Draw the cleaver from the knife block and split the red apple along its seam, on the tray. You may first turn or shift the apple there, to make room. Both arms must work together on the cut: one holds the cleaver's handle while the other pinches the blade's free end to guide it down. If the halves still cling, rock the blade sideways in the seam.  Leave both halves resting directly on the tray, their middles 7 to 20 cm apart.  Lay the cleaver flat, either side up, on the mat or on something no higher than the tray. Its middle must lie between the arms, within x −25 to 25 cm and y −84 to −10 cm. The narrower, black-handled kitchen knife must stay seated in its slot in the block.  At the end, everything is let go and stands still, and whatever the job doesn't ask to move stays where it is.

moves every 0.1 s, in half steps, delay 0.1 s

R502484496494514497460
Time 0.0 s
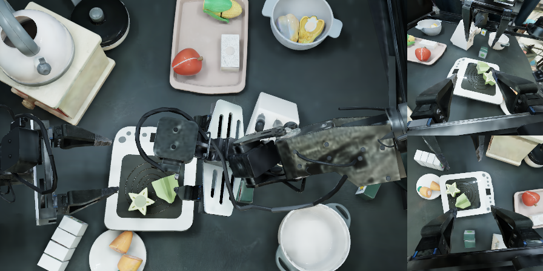C576 R488647274440579510513498599072 L463647275592536514521484404072

R502472492486528492460
R501456486482536492464
R498448478480536493483
R503452477480536493493
R503452482481538491500
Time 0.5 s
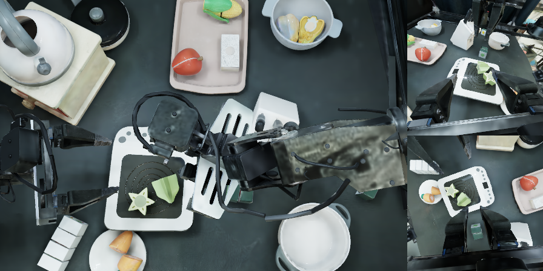C576 R490642274449585514536506593024 L463647275592536514521484404072

R506458483481538491500
R509464483481536491500
R511468487480536493500
R513470487480538493500
R515472491482538492500 L518502503495502508500
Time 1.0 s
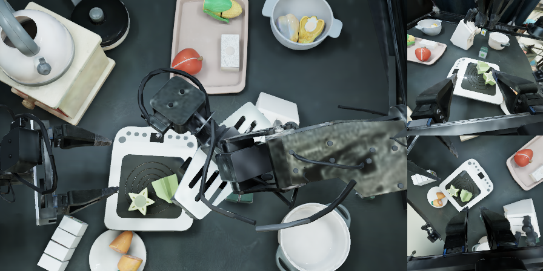C576 R493636272461591515563514577023 L463647275592536514521484404072

R518474492481536491500 L537502504492504514500
R518474492481536491500 L554498510491504517500
R519478496481538491500 L560496511491504519500
R518476499482540492500 L564496522493504520500
R518476503482540492500 L564498530494504522500
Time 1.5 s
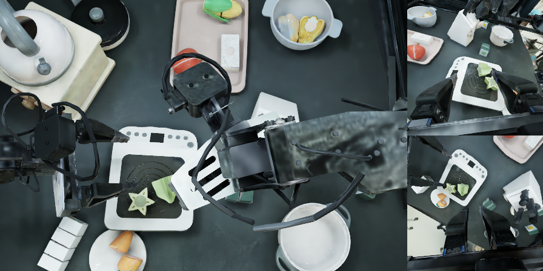C576 R499632270473596512583517553023 L471649277587549510522482404072

R519476505480540493500 L565500543497502523500
R520474507480540493500 L564502548496502525500
R521472508480540493500 L560502558498500524500
R522470510480540493500 L557504564499500526500
R514472508487526498500 L539498542500502516500
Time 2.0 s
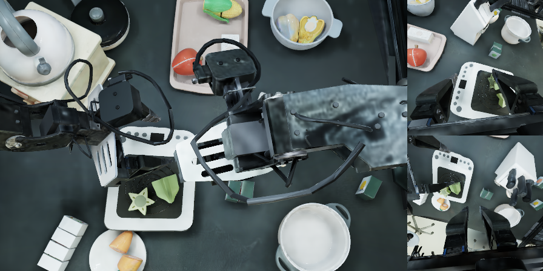C576 R504631271484599504596514522023 L483653287574567508525483405072

R512474509487524498500 L531496549500500516500
R518476510486530496500 L530500559501500521500
R513478511489524497500 L524496548502500515500
R515480514489526497500 L519494559502496515500
R521482516486530496500 L517496564502496520500
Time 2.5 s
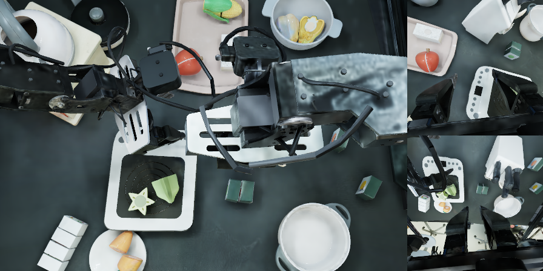C576 R508629273490599498599510502023 L487656299562578508527488405072

R519484517487526498500 L515492561503498517500
R520490518488524495500 L509492567503496517500
R524492516488526495500 L507490570503494517500
R525494518488526495500 L503492572503494517500
R517492513492516498500 L504486546503496510500
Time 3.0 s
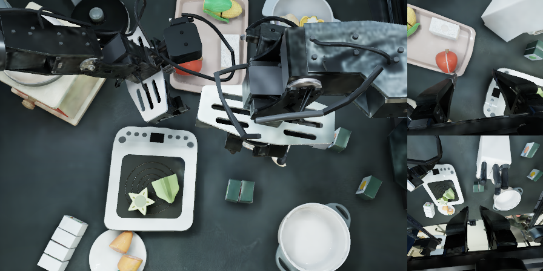C576 R512628276492599491598506482023 L487659312547588510532494405072

R515494510492514498500 L505482539501496506500
R514496508494514497500 L506482538503496505500
R515496510494514497500 L505484539503496505500
R513496511495512499500 L505482539503496505500
R511494507495510499500 L507480531
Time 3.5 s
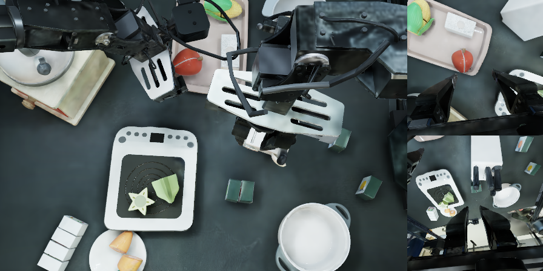C576 R514628279494599486596502472023 L486661321538592512535498406072

R509494507496508498500 L508478525503498501500
R508496505497508499500 L508480521503498501500
R508496505497508499500 L508478521
R508494505497508499500 L508478521502498499500
R508494505497508499500 L509476523502496499500
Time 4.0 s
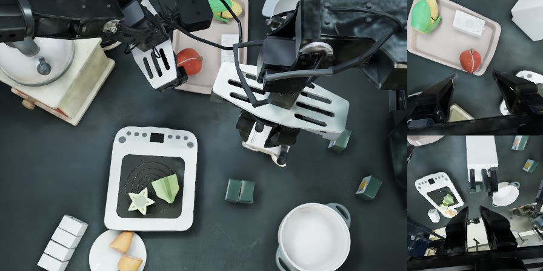C576 R516628280494599484594500467023 L485661325534593513536500407072

R508494505 L509476515
R504496502 L511476510
R503496501 L512478505
R503494501 L512476505503500494500
R503494501 L510476506503500494500
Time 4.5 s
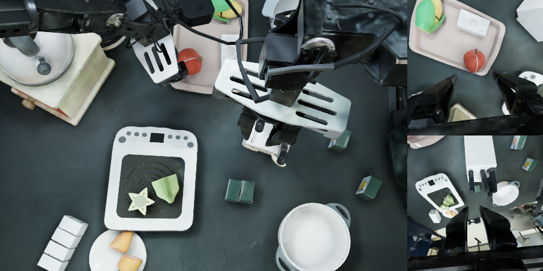C576 R516628280494599484594500465023 L485661327532594513537500407072

R501496502 L509478504
L508482502
L505484501
L503486501
L500492500
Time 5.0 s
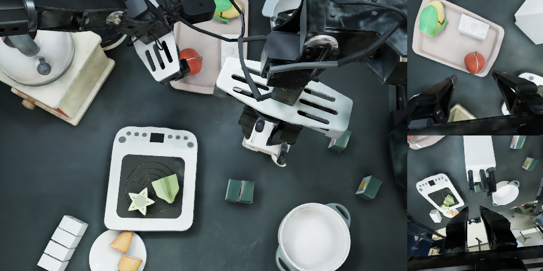C576 R517627280494598484593500464023 L486660328533593514537500407072

L502496499
hold
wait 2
R501520509500498500500 L510518501
R501540518 L516536504
R503550524 L520548502
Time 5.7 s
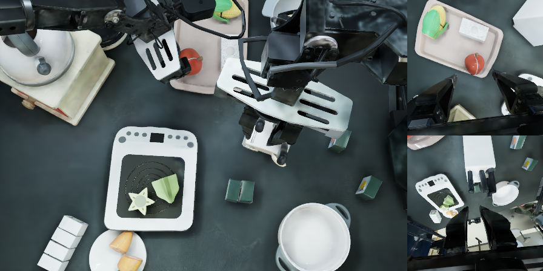C576 R517629281494598483593500464023 L487659328535592515538500407072

R504548526 L514552501498502504500
R503544521 L512548500
R503532512 L508534498
R502526511 L508530498
R502526508 L508530498
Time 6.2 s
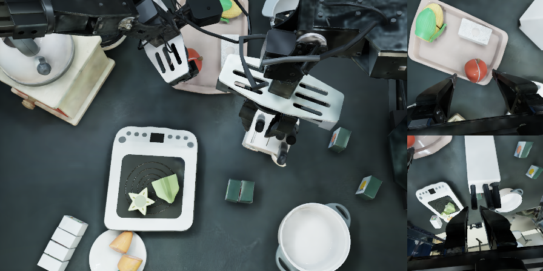C576 R518636285493598484593500464023 L490665329535592515538500408072

R502526511 L508530498
R503526510 L503530498
R502524508 L505530497
R502524508 L503530498
R501522509 L503528498
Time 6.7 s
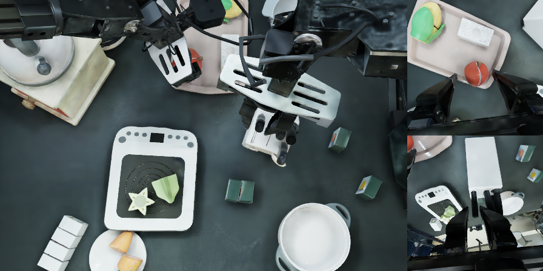C576 R518640287493598484593500464023 L491668330535592515538500408072

R501518506 L501524495
R499512503 L501518495
R501510502 L500518496
R500508500 L501518495
R501508502 L501518495
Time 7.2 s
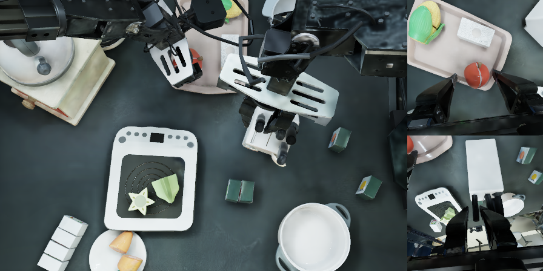C576 R518641288494598484593500464023 L491669330535593515538500408072

R500508500 L500510496
R502506499 L500506496
R501506502 L500504496
L500504496
hold
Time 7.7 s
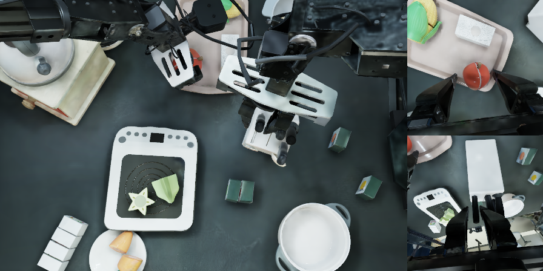C576 R518642288494598483594499465023 L491671330534593514537500407072

hold
hold
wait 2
R503500498500498500477 L498500501500500500467
R509500495500498500477 L498500501500500500467
R505498497498500501489 L501500502500500500481
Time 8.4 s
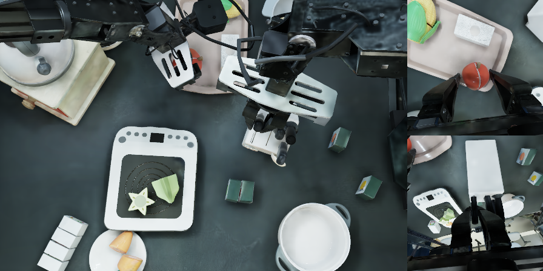C576 R518642288495598483594499465011 L491671329534593514537500407055

R505498497500500500489 L498502501500500500490
R503500498500500500489 L500500500500500500490
R503500498 L500500500500500500490
R499486491 L503492510
R499474482 L506488518500502500490
R492454475 L511486531500504500490
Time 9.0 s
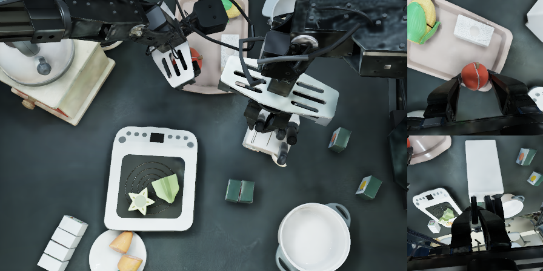C576 R519642288495598483594499465012 L492671329534593513536500407050

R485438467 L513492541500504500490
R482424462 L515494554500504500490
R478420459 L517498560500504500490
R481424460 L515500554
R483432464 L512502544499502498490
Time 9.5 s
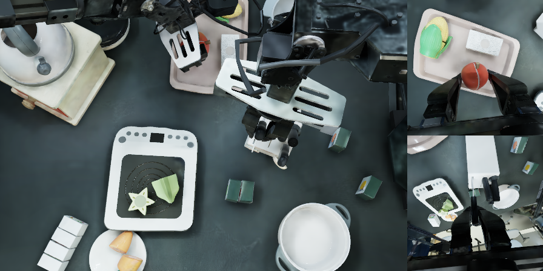C576 R517631282496598483594497465012 L496670338534593512531501405050

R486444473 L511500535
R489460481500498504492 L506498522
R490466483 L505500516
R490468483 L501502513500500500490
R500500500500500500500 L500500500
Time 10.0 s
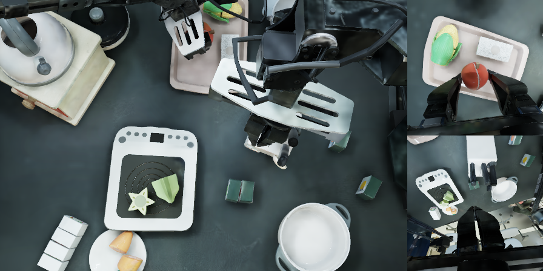C576 R515623278495598483594498465000 L497671343535593511530500404050

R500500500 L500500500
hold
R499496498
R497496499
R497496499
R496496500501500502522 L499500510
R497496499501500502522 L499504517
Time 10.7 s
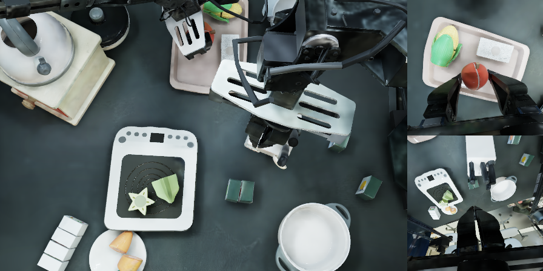C576 R516623277496598483594498465003 L498671343535593511529500404050

R502516511501502502516 L499504517
R505536520500506504500 L498502515
R512552528499506503500 L497500511
R517554532499506503500 L496502509
R515536521 L496502509
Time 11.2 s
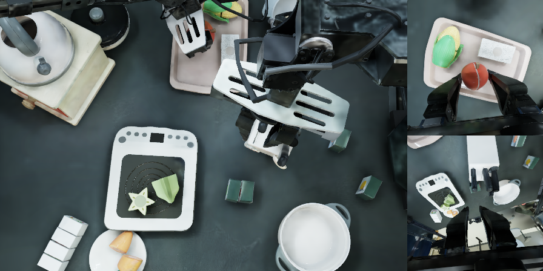C576 R516629281494598483593499463022 L498671344535593511529500404050

R512530516 L494502510
R511530514 L498502508
R511532519 L497500506
R510522513 L499498505
R508518509
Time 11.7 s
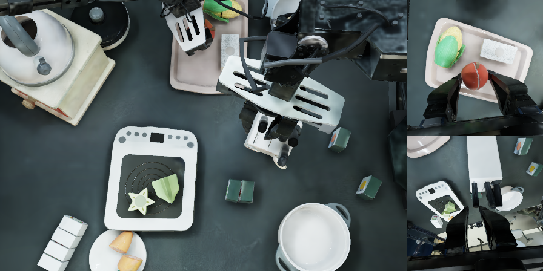C576 R517636285493598483593500462022 L498671345535593511530500405050

R507518508
R509520511
R508522509
R506522510
R506522510
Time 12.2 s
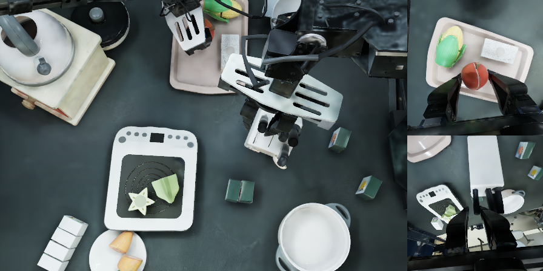C576 R518639287492598483593501462022 L498671345535593511530500405050

R508520509
R506514506
R505510501
R505510501
R505508501
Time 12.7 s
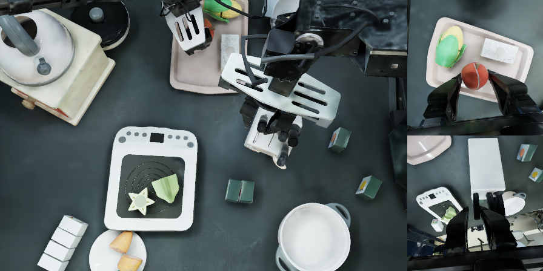C576 R518640288492598483593501462022 L498671345535593511530500405050

R508510502
R504506500
hold
hold
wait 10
R504504500500500500478
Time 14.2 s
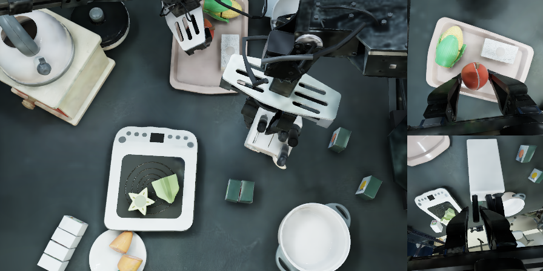C576 R519641288493598483593500462022 L498671345535593511530500405050

R507506500500500500478
R505502501501500502489
R504502500500500500489
R503502501500500500489
R503504501
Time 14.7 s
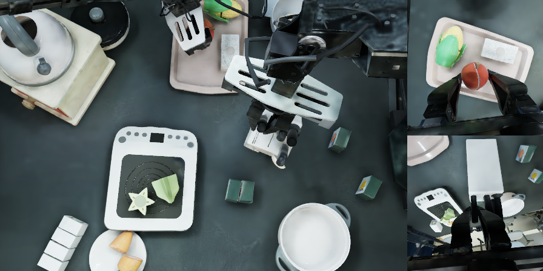C576 R519642287493598483593500462012 L498671345535593511530500405050

R502494496
R499484491
R497476488
R494470485
R490474487
R489478490
R490482494
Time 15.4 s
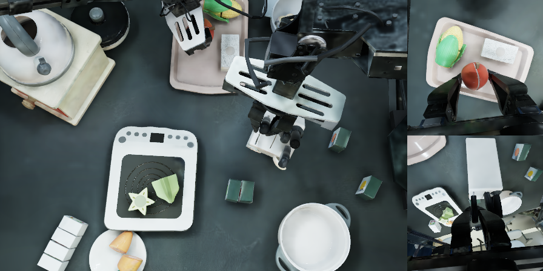C576 R520640286495598482592498462012 L498671345535593511530500405050

R491484493
R491486496
R491486493
R492488495
R496490498
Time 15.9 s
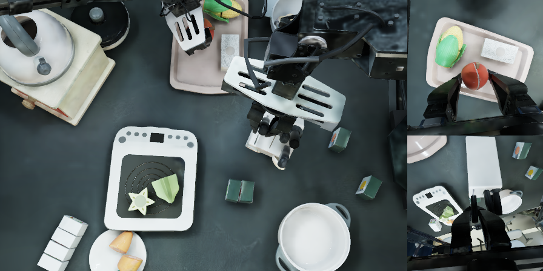C576 R519639286494598482593499462012 L498671345535593511530500405050

R498496501
hold
hold
hold
R493476488 L499502498498502501516
R490452476 L499500498500500500516
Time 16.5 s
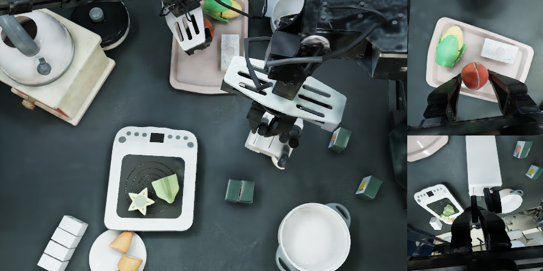C576 R519637285493598483592500462012 L498671345535593511530500405051

R487440466 L499500498500500500511
R486436462 L502496499
R488438463 L495478499
R488438463 L488460495
R488440463 L479444492502500499500
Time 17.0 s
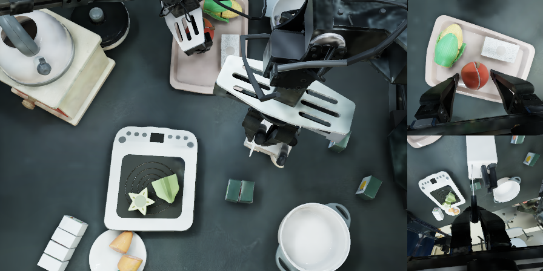C576 R516625279492598483592501462012 L497672345534593510529500404064

R486444464 L479430489505500497500
R486462488507484500490 L475428482515502494500
R485476514516470504490 L474432471520502491500
R484486532520464507490 L475432461523504488500
R485490537521462508490 L480432454526506489500
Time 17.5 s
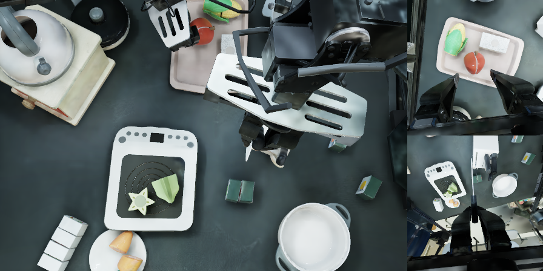C576 R513612276490599488596506473012 L491660343536591518530507405064

R490496538521462508490 L479434452526506489500
R493502544521462508490 L478436455526506489500
R499506549519462509490 L486458469517504493500
R507508554519462509490 L493478481509504495500
R517516560519464509490 L497492490
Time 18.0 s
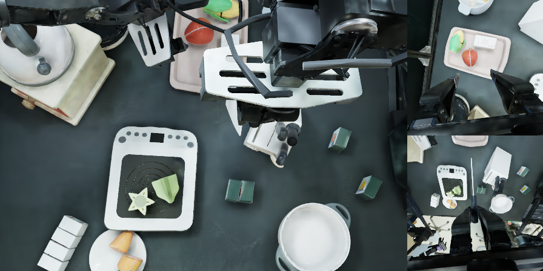C576 R511610283484599499598516506012 L487649336543585531528520406064

R522524561521464508490 L499496494
R528532560521464508490 L499494494
R532538562519464509490 L500494493
R535544563519464509490 L501494495
R539548565519464509490 L501498495
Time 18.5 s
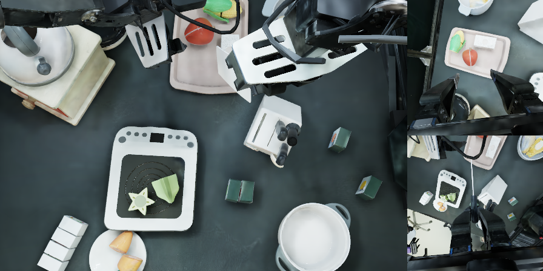C576 R516614295474596507589521539012 L487648335543584532528521406064

R539550563519464509490 L503498494
R539554563519464509490
R540556560519466509490
R539556558519466509490
R534556554518464510490
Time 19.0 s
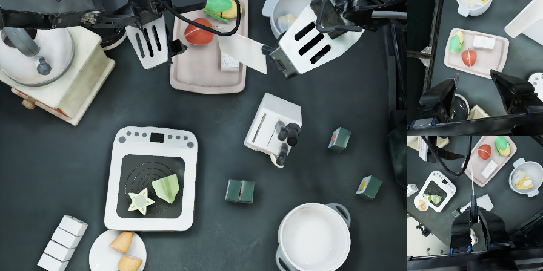C576 R524623308462592513570519568012 L487648335544584531528521406064

R530556554517464509490
R524552553517466509490
R521550551515466510490
R515550549515466510490
R511548549515468510490
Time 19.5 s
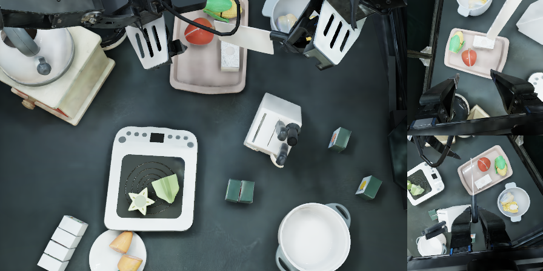C576 R529631319450586513542511590012 L487648335544584531528521406064

R504548549513468511490
R498550548512468509490
R494548552512470509490
R490548550511468510490
R486548550511468510490
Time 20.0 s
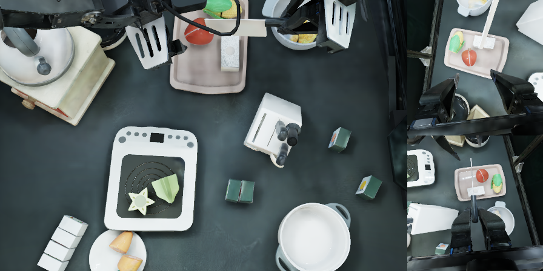C576 R528638330439579509511497599012 L487648335544584531528521406064

R480544553511470510490
R476536554511470510490
R477530548508476509490
R482526541505482509490
R489518525501490506490
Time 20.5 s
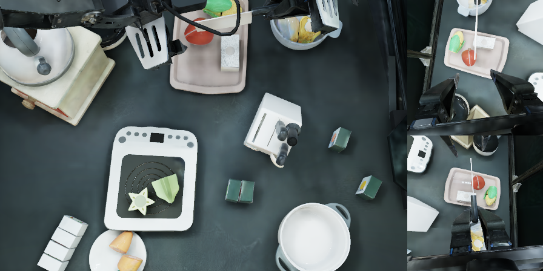C576 R524645340433574501484485597012 L487648335544584531528521406064

R492516521499492505490
R492516518499492505490
R493518520499494503490
R495516519499494503490
R495514519499494503490
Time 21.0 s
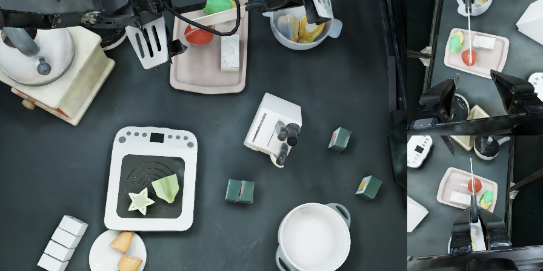C576 R521647344430572497475480595012 L487648335544584531528521406064

R496514516499494503490 L499504498
R496514516500494504490
R496512514
R499510510
R501508506
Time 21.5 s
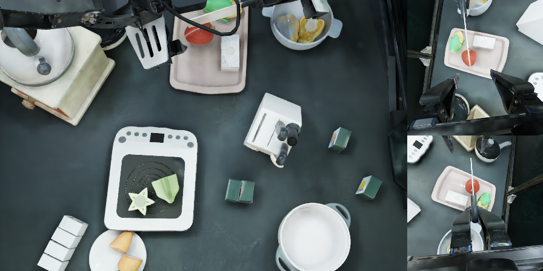C576 R520649347429570495470477592012 L487648335544584531528521406064

R502508503
R503508505
R502506503
R504506502
R503504501
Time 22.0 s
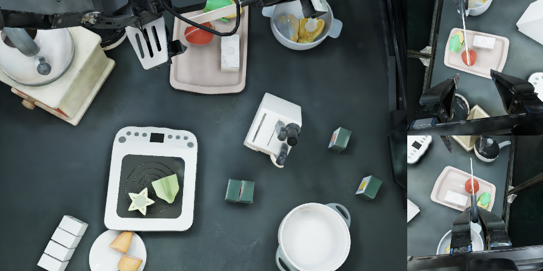C576 R520649347429570494471478593012 L487648335544584531528521406064

hold
hold
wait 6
R498504497 L507498508500500500472
R497508495497502499490 L515496514501500502471
R493510492 L518496519501500502483
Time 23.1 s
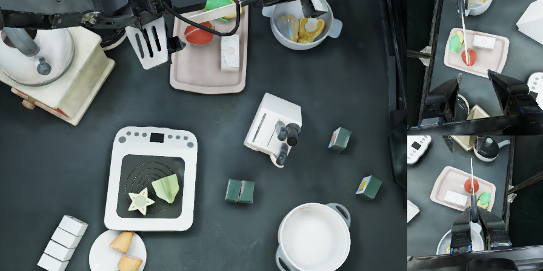C576 R520650348429570494471478593012 L487648335544584531528521406046

R490512492 L522500522
R487512487496500498490 L518508522
R485512486 L512514523
R483508487 L505522520
R483506491 L501526521
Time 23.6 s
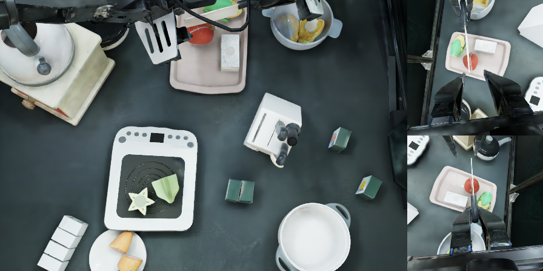C576 R519652347429570494473480594012 L490648337543584531527521406036

R483504491 L500524516
R485500495 L495520512
R485498495 L493522511
R485496495 L491524512
R484498493 L489530513
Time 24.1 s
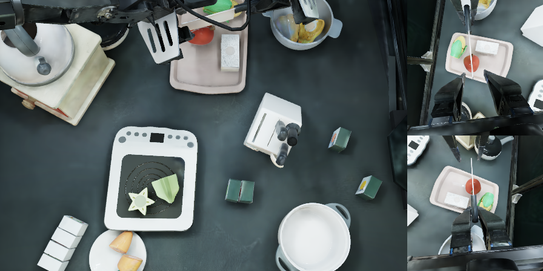C576 R517653346430571494472481594012 L491650338545584532527521406036

R484498496 L489530513
R485500495 L491528512
R486496496 L492520510
R489496497 L493516509
R491494496 L493516509
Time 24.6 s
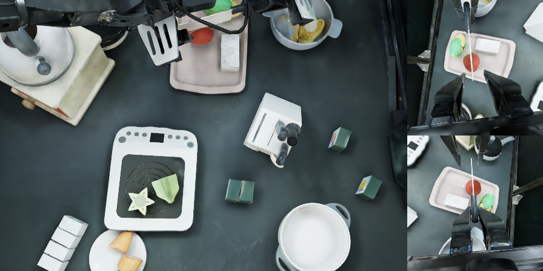C576 R516654346430571494472481594012 L491653339545584532527521406036

R491494496 L493514509
R491494496 L492514510
R492494498 L493508509
R496498498 L497508502
hold
hold
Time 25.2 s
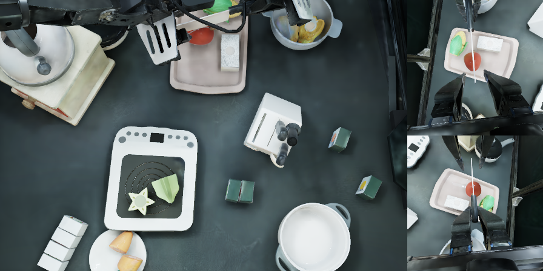C576 R515653346429571494472480594012 L490655340543584532527521406036

hold
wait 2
L500500500500500500464
L498500501500500500463
L498500501500500500478
hold
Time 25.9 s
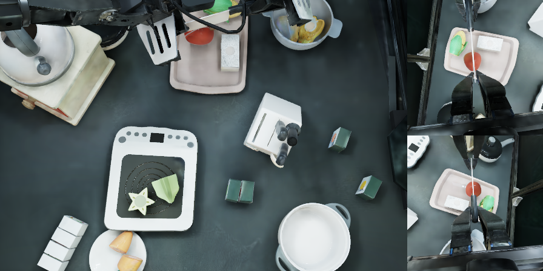C576 R515653346429571494472480594012 L490655340543584532527521406002

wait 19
R498506501 L500506500
R498512501 L499514503
R499514503 L500512504
R499518503 L501518502
R501524502 L501522502
R501524502 L501522502
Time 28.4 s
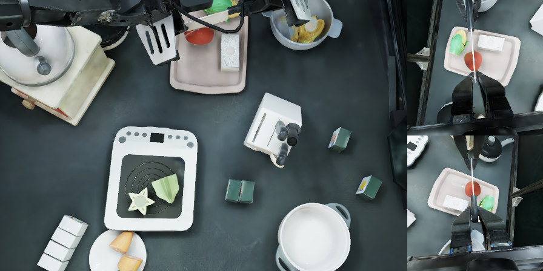C576 R514654346429570494472479594012 L489656341544584532528521406002

R502518499 L501516502
R502512499 L502512499
R502510499 L502510499
R502512496 L503508498
R503508498 L503508498
R503508498 L503508498
R503506498 L502506499
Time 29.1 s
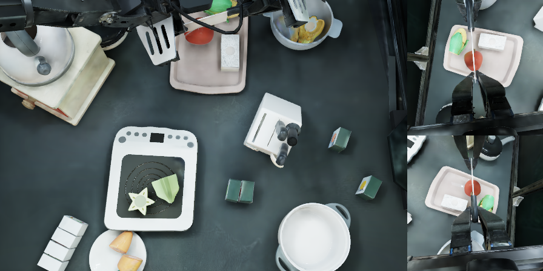C576 R514656347429570494472479594012 L489658341544584532528521406002

R503506498
R503504498
L501504497
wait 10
R499506503 L499508503
R498514504 L498516504
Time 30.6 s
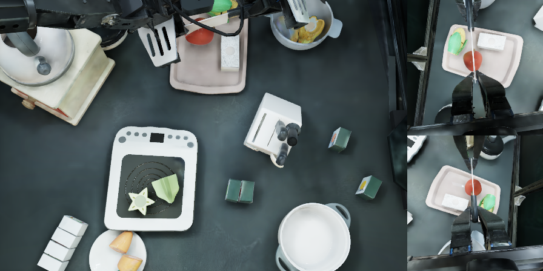C576 R515657347429570494472480594012 L489659341544584532527521406002

R496520505 L498520504
R496522505 L499522503
R496524505 L498524504
R499526505 L498522504
R499524505 L498522504
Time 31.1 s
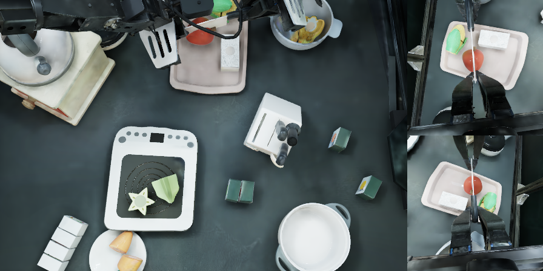C576 R514661348429570494472480594012 L489663342543584532527521406002

R498522504 L497522502
R499516503 L499514503
R497506506486502496490 L499508503485500495499
R496504509472500491490 L497504506470500492499
R493498516464500491490 L497496511461498488499
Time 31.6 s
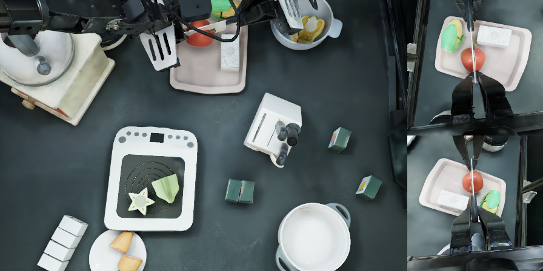C576 R514665348430571490472487595012 L489667342544585527526516405002

R496494521464498491490 L499492514459496485499
R499494517478498494490 L500492512472496489499
R501494513494498497490 L501494509487496494499
R502494511 L500494507496496498499
R499494510 L499494510
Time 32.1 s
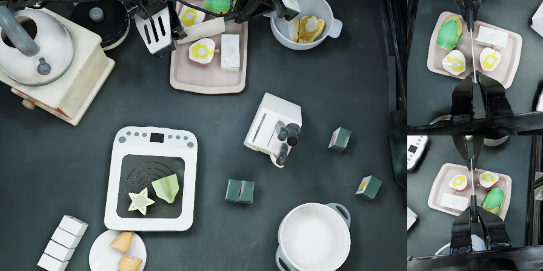C576 R513665349435572475472508596012 L489667343549587510527496404002

R501496509 L499494510
R500494512 L498494508
R500498507 L500494507
R501498506 L499496505
R500498504 L499496503
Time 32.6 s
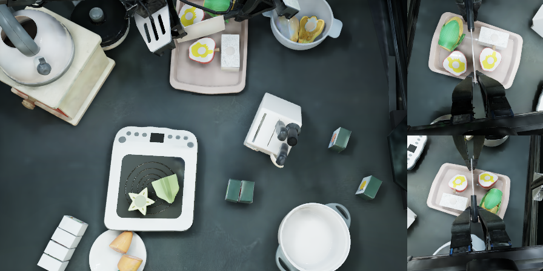C576 R513665350435572476472507596012 L489667343549586510528495404002

hold
hold
L501496502
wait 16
L500500500498500501514
L499502498498500501513
L501496502499500498509
R494500490 L506498499
R490500487 L507498496
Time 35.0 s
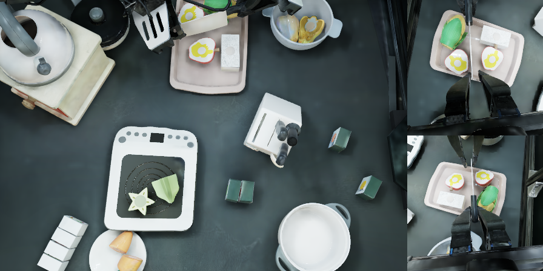C576 R515665352434572477474506596012 L488667344549587510529495404013

R493500488 L504498500
R492500491 L485476495
R493500492 L463454489
R497500495 L464460491
R501474497 L461456493
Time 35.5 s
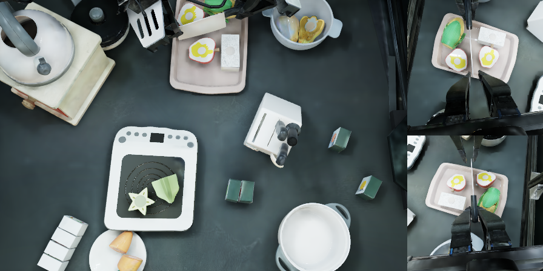C576 R514665351434572477472506596012 L486662343550586510528494404013

R504450495 L458448492
R521428481496504500490 L455430492
R536418467492506502490 L455426492
R553438457487508501490 L469456495
R564458455484512500490 L482486497
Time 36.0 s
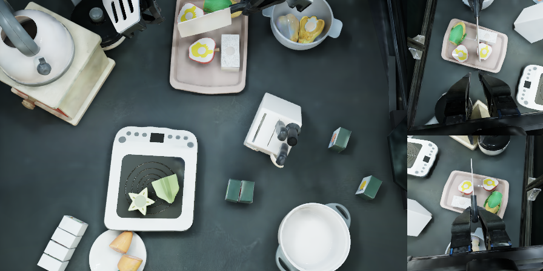C576 R517653346434571475473510596012 L479648342550586510527495404013

R563474458485514498490 L490502499
R562482456483514499490 L494504497
R565488452481514500490 L495504499
R566490454481516500490 L495506499
R570498456478518499490 L496504500
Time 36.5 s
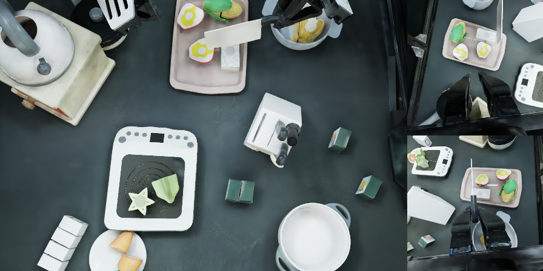C576 R530647335432568472481521596012 L477646342550586510528495404013

R573504459474520499490 L497504499
R566508466476518498490
R568512469474520499490
R570518465471520498490
R565516473474518499490
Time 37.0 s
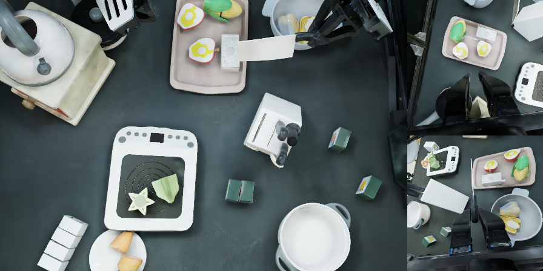C576 R544647326429564470493536593012 L477647342549586509528494404013

R566524475474518499490
R570532473471520498490
R558528477477516500490
R548544483479512501490
R540558488481510500490
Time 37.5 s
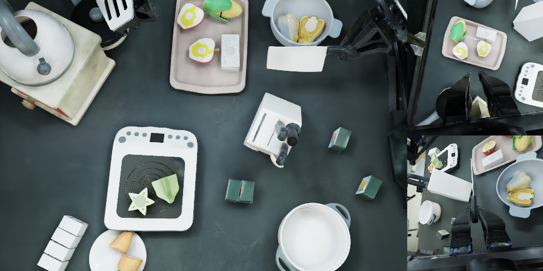C576 R557651322425559470505551586012 L477647342549586509528494404013

R535562489481510500490
R526558494483510499490
R517550493486508499490
R511542491486508499490
R509534492488508500490
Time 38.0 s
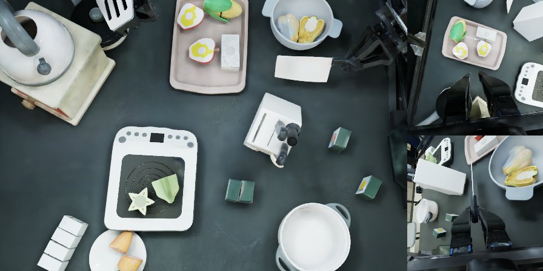C576 R562662322424557469510558581012 L477647342549586509528494404013

R509528492488506500490
R507520491491504501490
R505518492493502500490
R505520492494502501490
R504522491494502501490
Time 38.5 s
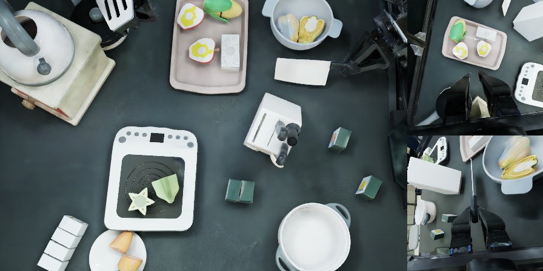C576 R563666322423556470513560579012 L477647342549586509528494404013

R505524492494502501490
R504518491494502501490
R505512488494502501490
R506508490
R505506488
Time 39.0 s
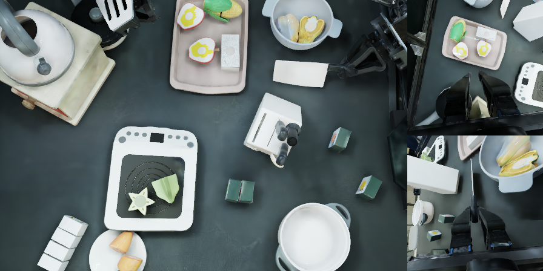C576 R563669322423556470513560579012 L477647342549586509528494404013

R504504491
R505504488493500500490
R504504491
R501502495
R502502496
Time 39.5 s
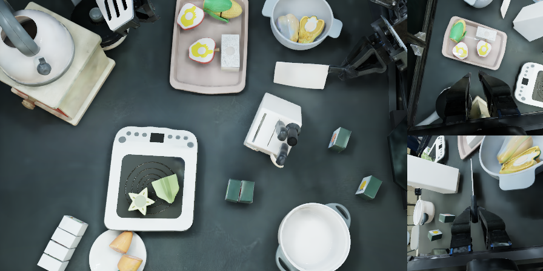C576 R563669321423555469513562578012 L477647342549586509528494404013

hold
hold
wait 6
R500500500500500500518
R500500500500500500518
R500500500500500500514
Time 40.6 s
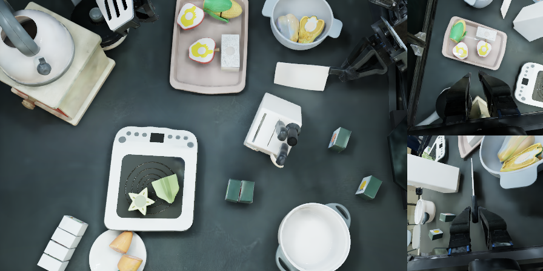C576 R563669321423555468513563577020 L477647342549586509528494404013

hold
hold
hold
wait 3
R502480503514504501500
R505460504526506501500
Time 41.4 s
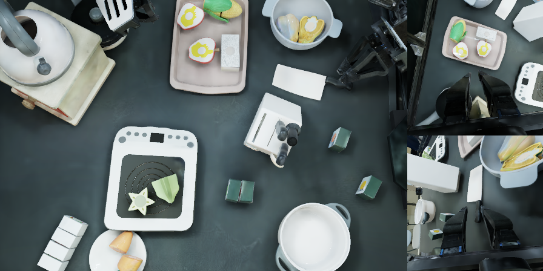C576 R563669321423555469513562577028 L477647342549586509528494404013

R510446508535506500500
R512442509538506501500
R511442507538508501500
R512440509538508501500
R506462506525504499500
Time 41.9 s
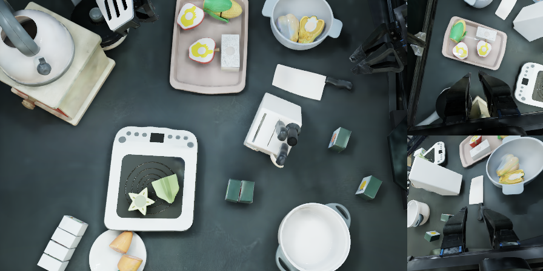C576 R565658322422561487517541590028 L477647342549586509528494404013

R504484502512502500500
hold
hold
R500498504
R500498504
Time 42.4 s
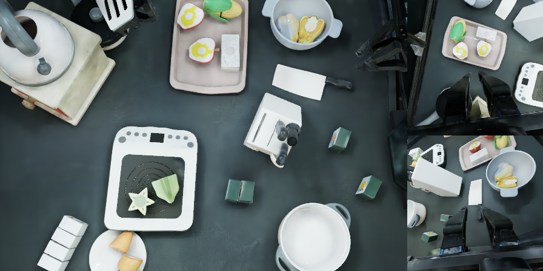C576 R566654322422562493518534592028 L477647342549586509528494404013

R500500504
hold
hold
hold
hold
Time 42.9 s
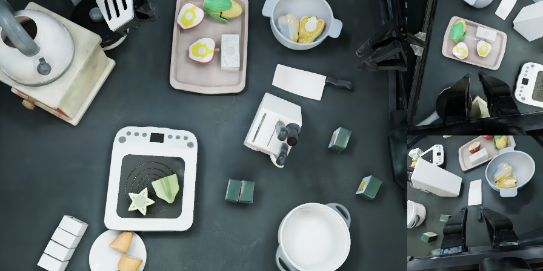C576 R566654322421562493519534592028 L477647342549586509528494404013

hold
hold
hold
hold
hold
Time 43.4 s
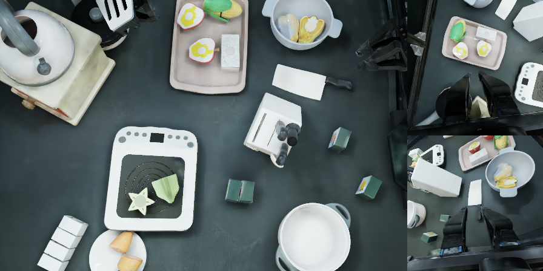C576 R566654322421561493519534592028 L477647342549586509528494404013

done
